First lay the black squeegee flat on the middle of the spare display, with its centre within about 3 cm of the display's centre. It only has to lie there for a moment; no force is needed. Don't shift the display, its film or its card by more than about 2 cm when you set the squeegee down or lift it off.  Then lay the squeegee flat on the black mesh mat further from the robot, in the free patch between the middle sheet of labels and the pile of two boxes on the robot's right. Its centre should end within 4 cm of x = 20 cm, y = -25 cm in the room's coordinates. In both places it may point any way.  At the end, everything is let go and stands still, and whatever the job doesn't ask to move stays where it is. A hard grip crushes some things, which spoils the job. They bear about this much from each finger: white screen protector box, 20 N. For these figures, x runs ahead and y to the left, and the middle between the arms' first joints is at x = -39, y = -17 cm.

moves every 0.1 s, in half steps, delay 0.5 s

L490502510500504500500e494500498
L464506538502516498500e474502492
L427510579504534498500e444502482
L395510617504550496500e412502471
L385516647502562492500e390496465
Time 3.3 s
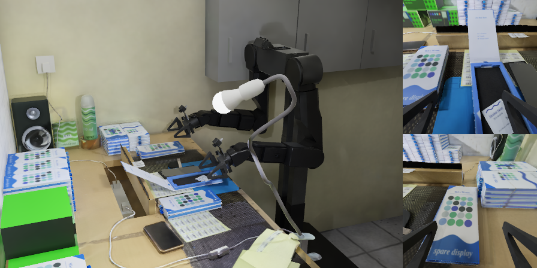C520 R462679745412535467464499593099e572678797 L500683639412538471469501595099e617678666

L385516673498572490500e372486461
L398518685492580488500e358474459
L420520683486586486500e350458459
L447524664478586484500e346442459
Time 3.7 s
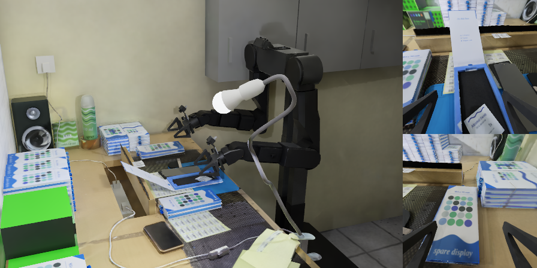C520 R462679745413535467464499593099e572678797 L491683650409538486485500599100e611678664

L469530632470584480500e346424461
L487536592464578478500e352410465
L498536546460570478500e364398469
L506534502456562478500e380392475
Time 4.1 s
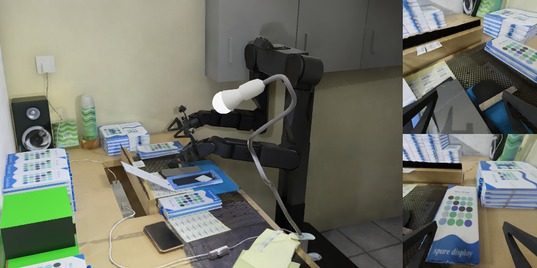C520 R462679745413535467464499593099e572678797 L471684686417544534539502592100e586674656

L504526464456552478500e396390479
L500514440460542478500e412392485
L497502426462530482500e430400491
L495494426468522486500e448416494
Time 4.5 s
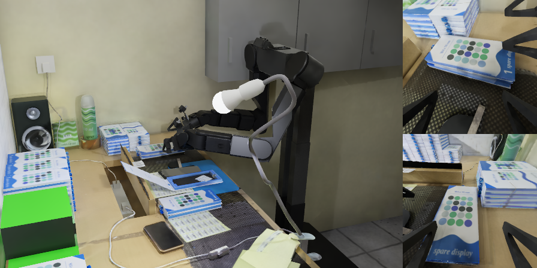C520 R462679745413535467464499593099e572678797 L467687712454562564585510552100e557659648

L499494436476516488500e464436496
L496496456484506492500e480462498
L498498482494502496500e492484500
hold
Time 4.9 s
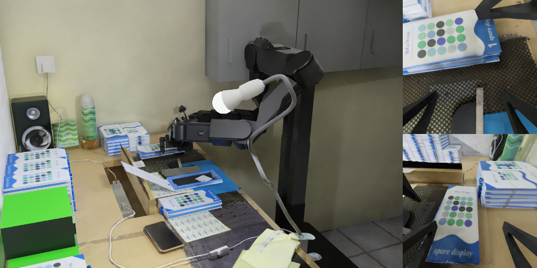C520 R462679745413535467464499593099e572678797 L469690709485581557598507517100e539641644

hold
hold
hold
hold
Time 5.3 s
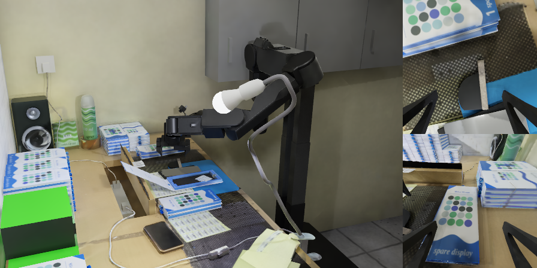C520 R462679745413535467464499593099e572678797 L468689696497590543600501504100e531628643

hold
hold
hold
hold
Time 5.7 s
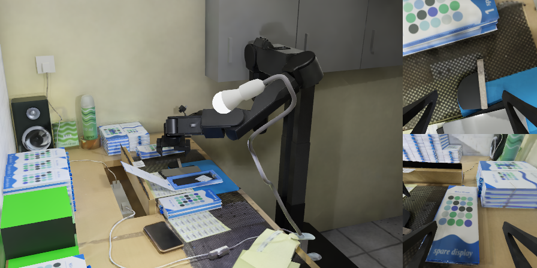C520 R462679745413535467464499593099e572678797 L469689696498590543600500504100e531627643

L504512500500500500484
L506524500500500500484
L508532500498500500492
L508532502
L512532504
L510524504e498498500
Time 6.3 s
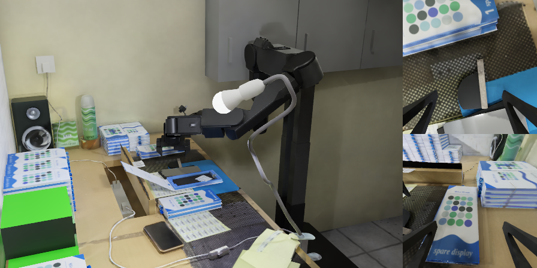C520 R462679745413535467464499593099e572678797 L468689696498590543600500504100e531627644

L508522500e496494500
L506520494
L498516488
L498516492
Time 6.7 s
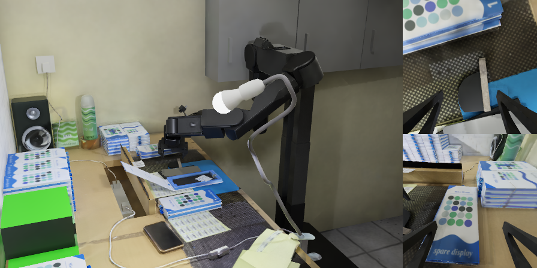C520 R462679745413535467464499593099e572678797 L468692696497591542600502503082e530627644

L500512496
L500506500
hold
hold
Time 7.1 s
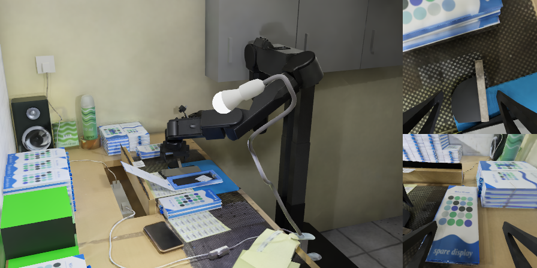C520 R462679745413535467464499593099e572678797 L470696697499590543600500503082e530627645

hold
hold
hold
hold
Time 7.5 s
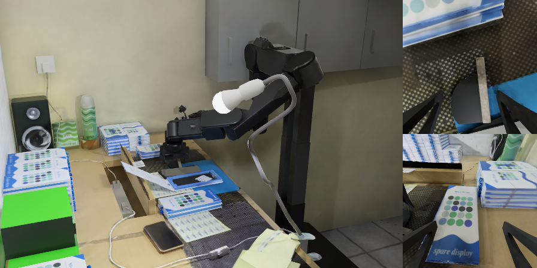C520 R462679745413535467464499593099e572678797 L470697697498591542600500503082e530627645

L502502500500500500495
L502502500500500500495
L502500500500500500490
L500500500500500500490
L500498500502500500490
L500500500500500500490
L500500498500500500490
L500500500500500500490
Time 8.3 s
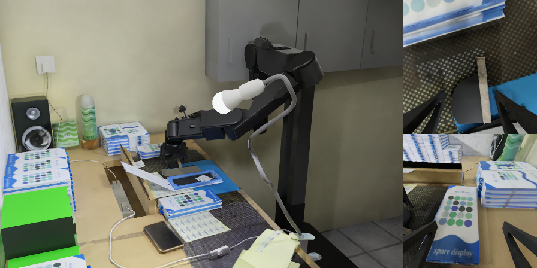C520 R462679745413535467464499593099e572678797 L469698697498591542600501504076e530627645

L500500498500500500490
L500500500500500500495
L500500498500500500495
L500484502500500500495
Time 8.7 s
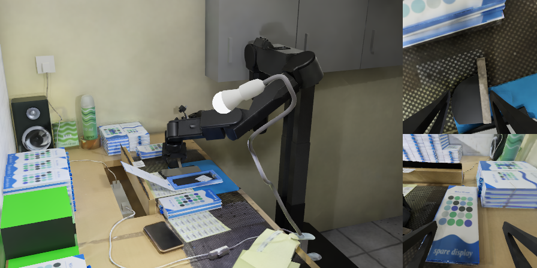C520 R462679745413535467464499593099e572678797 L469697697498590543600501504059e530627645

L498468502500500500505
L504460486502496500500
L510460460502492502500
L517476430502488504500
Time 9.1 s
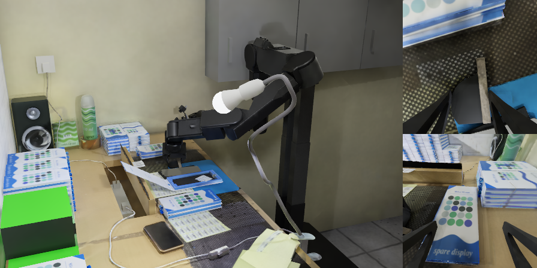C520 R462679745413535467464499593099e572678797 L469697697498590542600501504057e530627645

L527492426502486502500
L528498442502490502500
L520502458502494502500e530498458
L514504468502494502500e522494470
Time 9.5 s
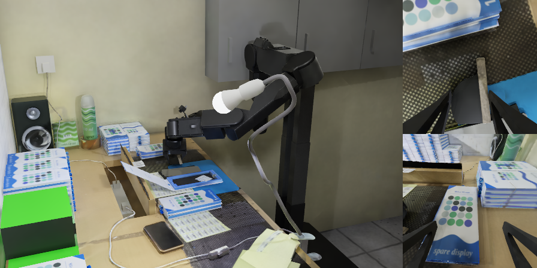C520 R462679745413535467464499593099e572678797 L470692696498591542600500505057e531628643

L516510470
L512506474500496502500
L510508478
L512508484
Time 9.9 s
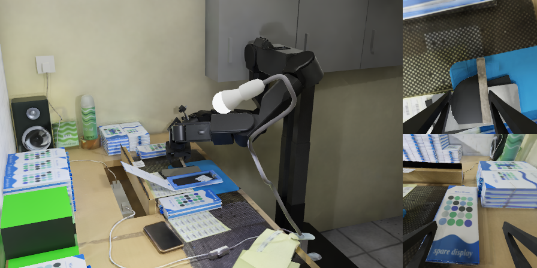C520 R462679745413535467464499593099e572678797 L474690682493591541599501514057e539629631

L510506486500496500500
L506504490
L508508496
L504512500
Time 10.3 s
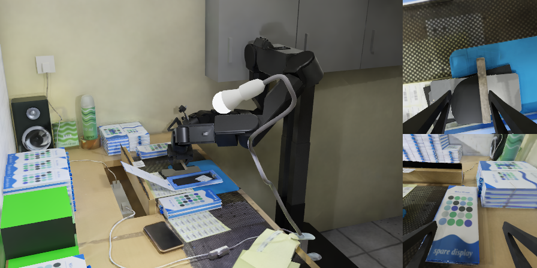C520 R462679745413535467464499593099e572678797 L475692677491591541598502517057e543628627

L504514498
L504510500
L502504502
L502504500
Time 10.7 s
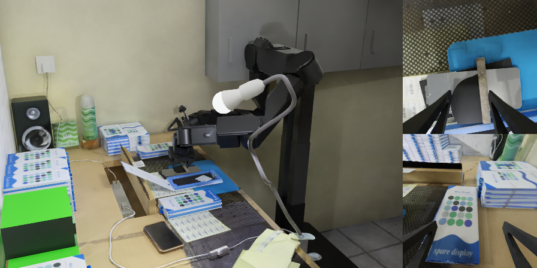C520 R462679745413535467464499593099e572678797 L476693674490591540598502519057e544629626

hold
L502504500
hold
hold
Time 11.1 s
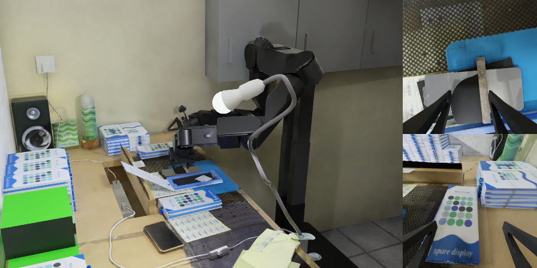C520 R462679745413535467464499593099e572678797 L476694674490591540598503518057e545629626

hold
hold
L500504500
L500510500
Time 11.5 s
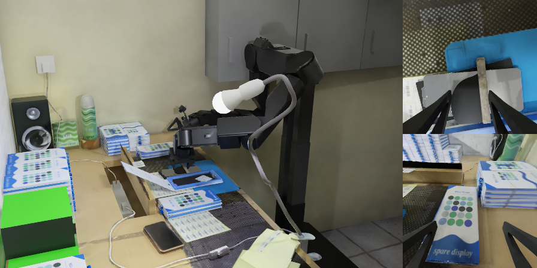C520 R462679745413535467464499593099e572678797 L477694675490591541598503518057e545630626

L500510500500500498518
L502506502502500498518
L500500506502502500513
L500498506
L498498506
L498498506
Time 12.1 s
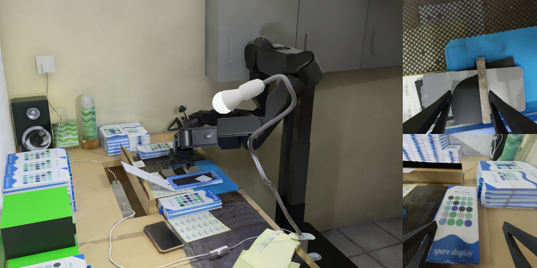C520 R462679745413535467464499593099e572678797 L477695674490591540598503519059e545630626

L498498506
L498498504
hold
hold
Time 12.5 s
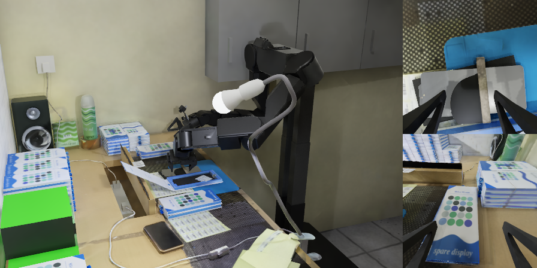C520 R462679745413535467464499593099e572678797 L477696673490591541598502519074e545630626

hold
L500500500500500500495
L500500500500500500495
L500500500500500500490
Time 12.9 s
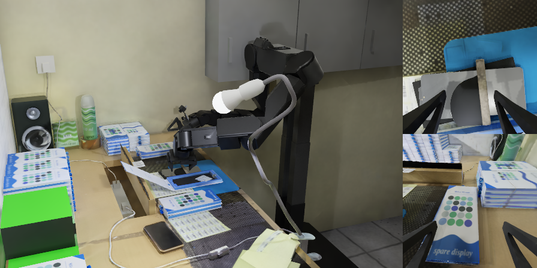C520 R462679745413535467464499593099e572678797 L477696674490591541598502519074e545630626

L500500500500500500490
L500500500500500500490
L500500500500500500490
L500500500500500500490
L500500500500500500490
L500500500500500500495
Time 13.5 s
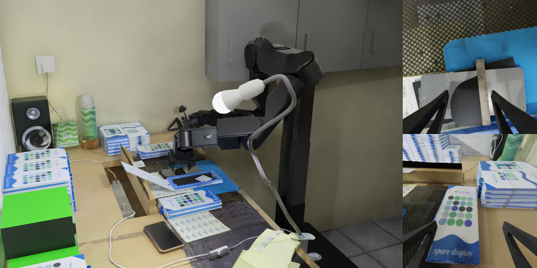C520 R462679745413535467464499593099e572678797 L477696674490591541598502519063e545630626

L500500500500500500495
L500484500500500500495
L500468500500500500505
L480464510500490502500
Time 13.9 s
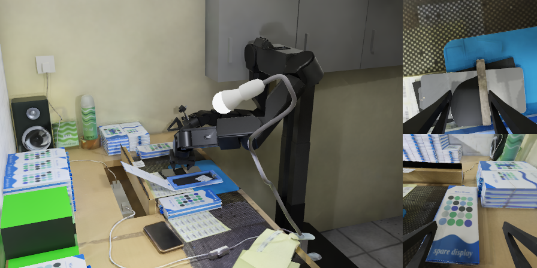C520 R462679745413535467464499593099e572678797 L477696674490591541598502519056e545630626

L458462518500478504500
L442472528500472502500
L434482545502472502500
L448486540504478502500
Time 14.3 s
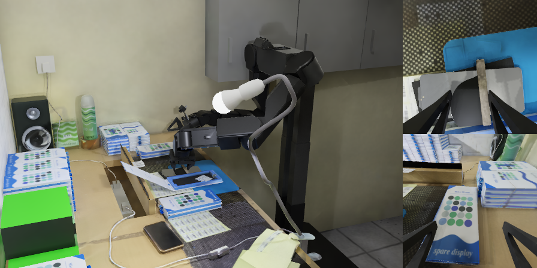C520 R462679745413535467464499593099e572678797 L477696674491591541598501519056e545630626

L450494528502476500500
L442500520500468500500
L452500520502476500500
L450498534502478500500
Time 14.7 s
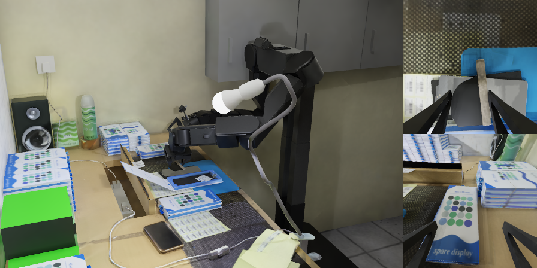C520 R462679745413535467464499593099e572678797 L469691678485591538594501535056e543630628

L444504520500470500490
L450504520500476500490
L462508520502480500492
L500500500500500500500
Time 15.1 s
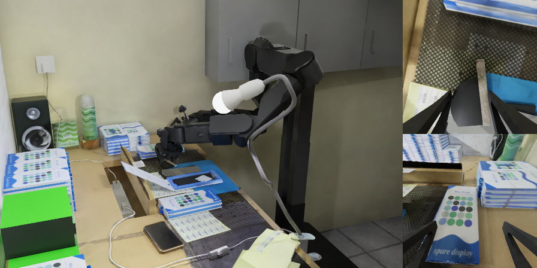C520 R462679745413535467464499593099e572678797 L460691683478591535586501551056e538631635

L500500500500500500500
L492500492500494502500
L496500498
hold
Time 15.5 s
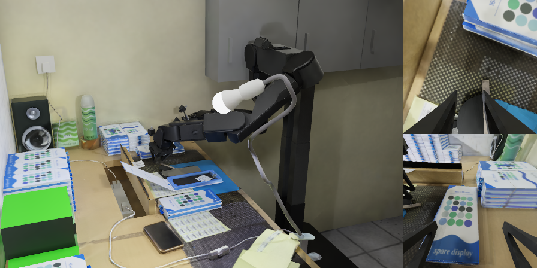C520 R462679745413535467464499593099e572678797 L450693691472590532576501565039e532631645

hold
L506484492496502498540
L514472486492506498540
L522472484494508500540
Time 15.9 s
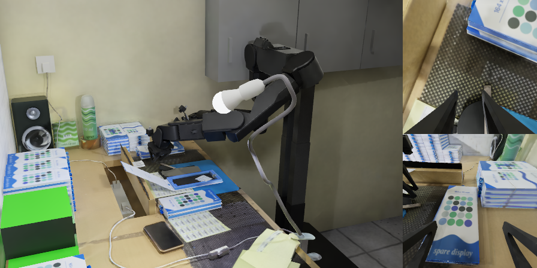C520 R462679745413535467464499593099e572678797 L449693691471590532575501566037e531631646

L528482474494508500530
L526490470494506498518
L526498480496504498507
L522500488498504498500
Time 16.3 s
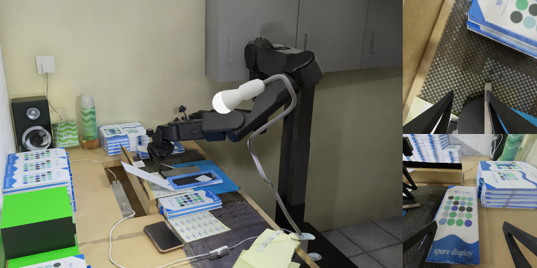C520 R462679745413535467464499593099e572678797 L450692690473592529576501565061e532631646

L522500488498504498500
L518500486496504498500
L518500486
L518502488498502498500
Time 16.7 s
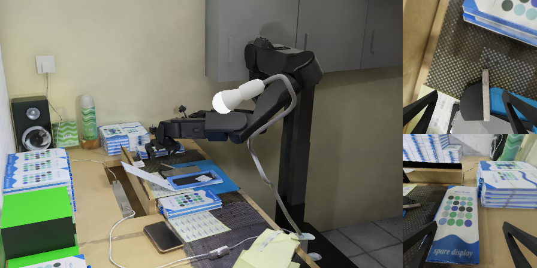C520 R462679745413535467464499593099e572678797 L454689686475593526578504562099e534631641

L518504486
L514504492
L510504494
L508502496
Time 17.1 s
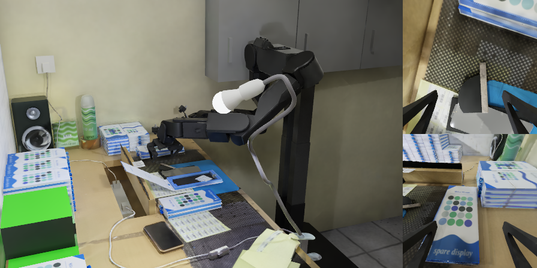C520 R462679745413535467464499593099e572678797 L456688685477594524580504560100e536632639

L508502496
L506502496
L508504494
L506504494
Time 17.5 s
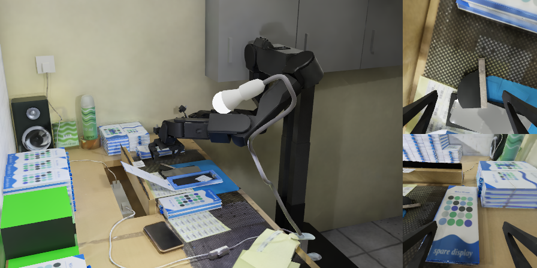C520 R462679745413535467464499593099e572678797 L458688684477594523580505559100e537632638

L504502496
hold
hold
hold
hold
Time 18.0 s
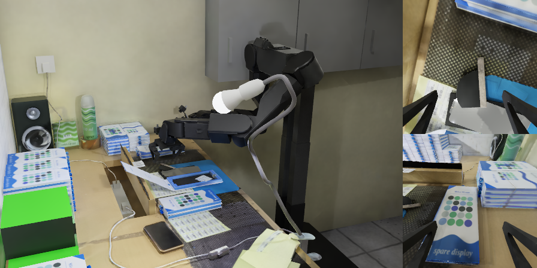C520 R462679745413535467464499593099e572678797 L459688683477594524580504559100e537632637

L500514500500502500495
L500524500500504500495
L500530498498502500490
L500524496498498498490
L502520500498500498492
L500518502
L498520504
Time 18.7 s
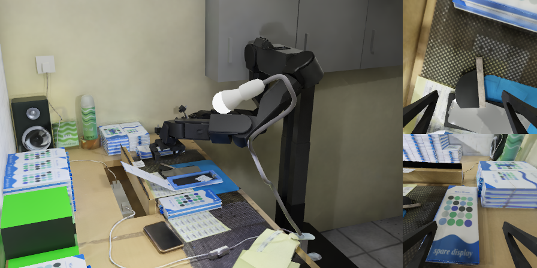C520 R462679745413535467464499593099e572678797 L459688684477594525581504558098e538633637

L498522506
L500522508
L502520506
L500514504
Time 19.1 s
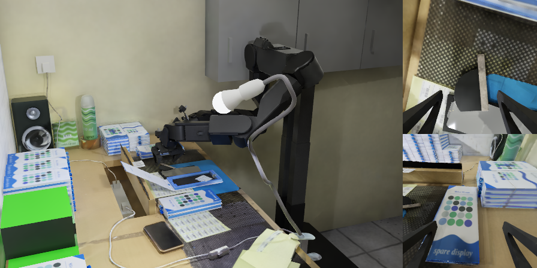C520 R462679745413535467464499593099e572678797 L459692682477594524582505558084e538633637

L498508506
L498504506
L498502508
L498502508
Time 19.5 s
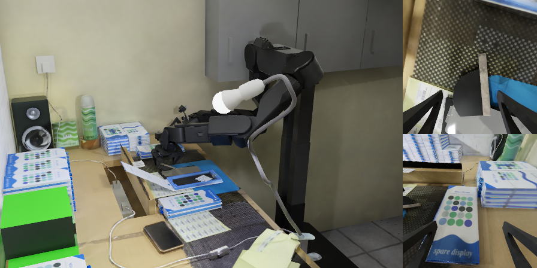C520 R462679745413535467464499593099e572678797 L459695682477594524582505557083e537633638

L498502508
L498502504
hold
hold
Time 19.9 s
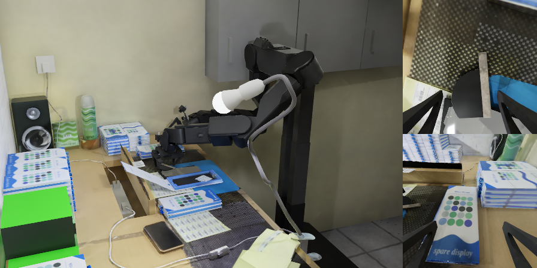C520 R462679745413535467464499593099e572678797 L459696682478595524582505558083e537633638

hold
hold
L500500502502502500495
L500500502502502500495
L498498498500500500490
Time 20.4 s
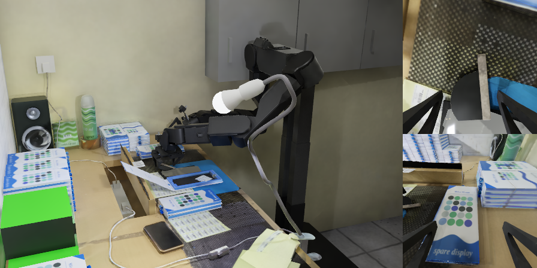C520 R462679745413535467464499593099e572678797 L459696683478595524582505557083e537634639

L498498500500500500490
L498498502500500500490
L500500502500500500490
L500500500500500500490
L500498498500500500490
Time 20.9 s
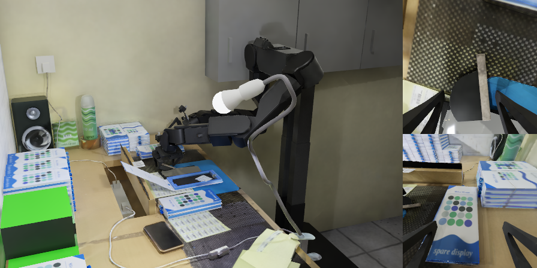C520 R462679745413535467464499593099e572678797 L459697683478594524582504557076e537634639

L500498498500500500490
L500500500500500500495
L500500500500500500495
L500484500500500500495
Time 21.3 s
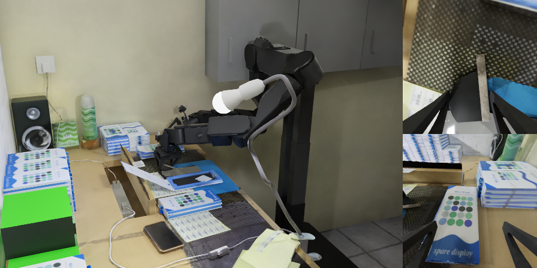C520 R462679745413535467464499593099e572678797 L459697683478594525582504557060e537634639

L500468500500500500505
L484462506504492502500
L464456514508486506500
L448472522510482506500
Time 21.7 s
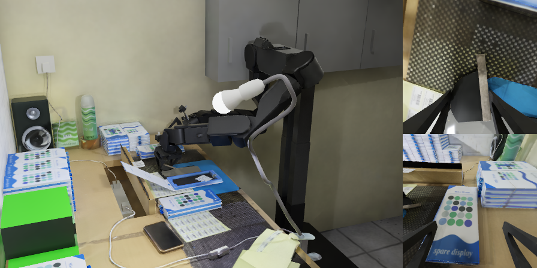C520 R462679745413535467464499593099e572678797 L459697683478594525582504557058e537634639

L444486536510482506500
L456500530508484504500
L468512512506486502500
L472516500504486502500
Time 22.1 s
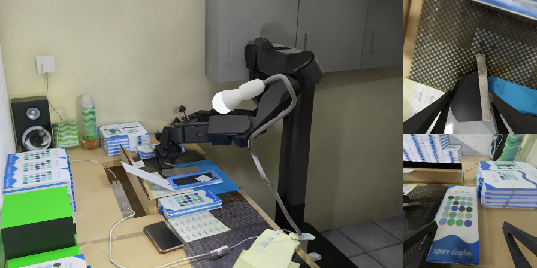C520 R462679745413535467464499593099e572678797 L459694684479595524580503560058e536633640

L476516498502486500500
L480508508504490500500
L482504508504494502500
L484502502502494502500
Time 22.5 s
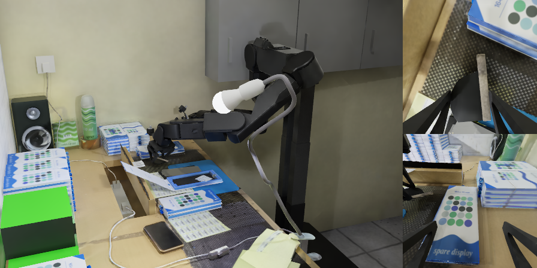C520 R462679745413535467464499593099e572678797 L450692690472592528573502568058e532632646

L488502496500494502500
L490502500
L494504502
L496506502
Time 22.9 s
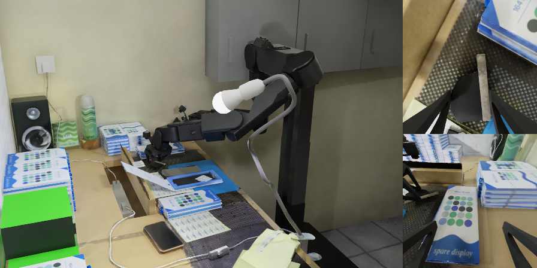C520 R462679745413535467464499593099e572678797 L446696691470591528568500573058e530632650

L496504500
hold
hold
L496496500
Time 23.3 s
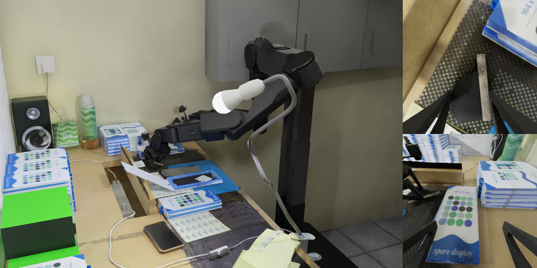C520 R462679745413535467464499593099e572678797 L445697691468591528566500575058e530632651

L498496502
L496496500
L498496500
hold
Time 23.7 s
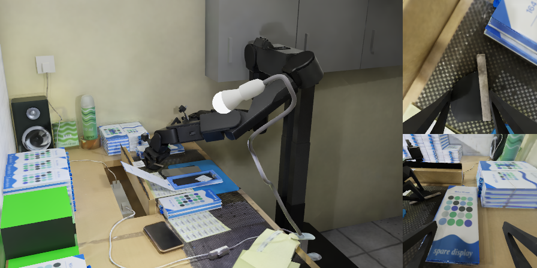C520 R462679745413535467464499593099e572678797 L445698691468591528565500576058e529632652

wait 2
L500500500500500500519
L500500500500500500519
L500498500500500500513
hold
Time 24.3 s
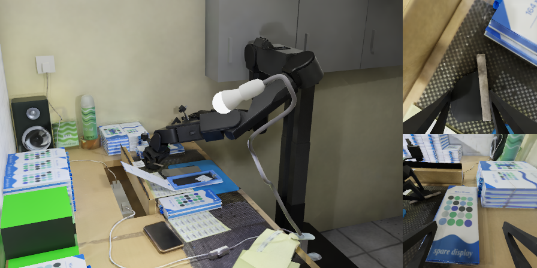C520 R462679745413535467464499593099e572678797 L444698691468591528565500576058e529631652

L502482498
L504466496
L516430488
L532410466
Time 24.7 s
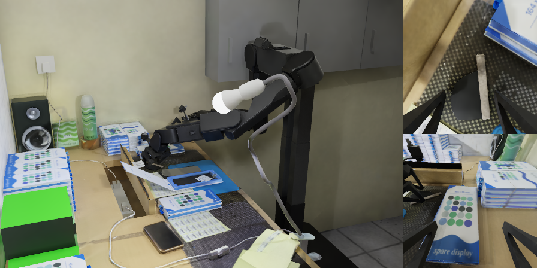C520 R462679745413535467464499593099e572678797 L444698691468591528565500576075e529631652

L524440472
L510480494
L506504514
L506508510
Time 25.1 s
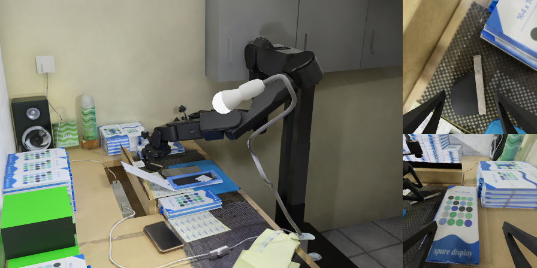C520 R462679745413535467464499593099e572678797 L445693691470592526566500575076e530632650

L506508508
L506510508
L506506506
L502502504
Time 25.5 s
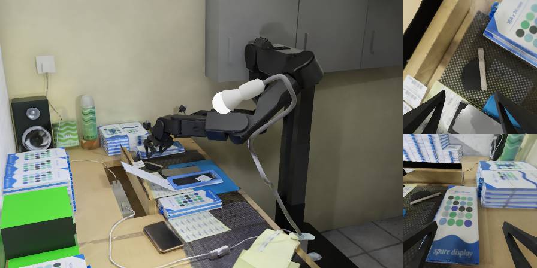C520 R462679745413535467464499593099e572678797 L448683685467591526565502576076e535632641

hold
hold
hold
hold
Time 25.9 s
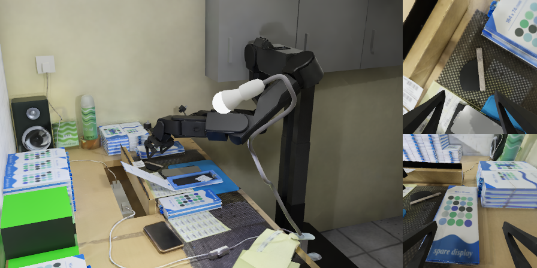C520 R462679745413535467464499593099e572678797 L449684686468591526565501576076e535633642

hold
hold
hold
hold
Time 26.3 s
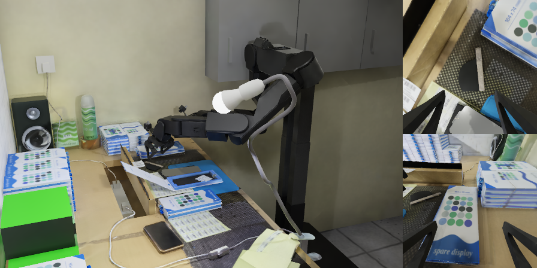C520 R462679745413535467464499593099e572678797 L449684686468591527565501576076e535633642

hold
hold
hold
hold
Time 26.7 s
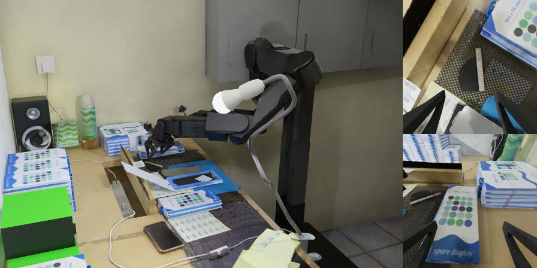C520 R462679745413535467464499593099e572678797 L449684686468591527565501576076e535633642

hold
hold
hold
hold
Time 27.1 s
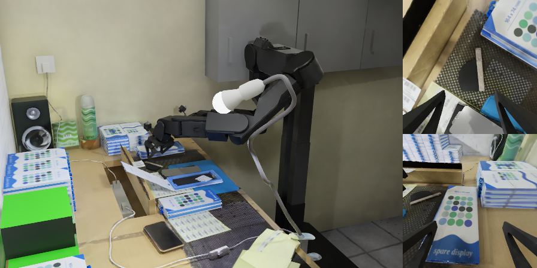C520 R462679745413535467464499593099e572678797 L449684686468591527565501576076e535633642

done
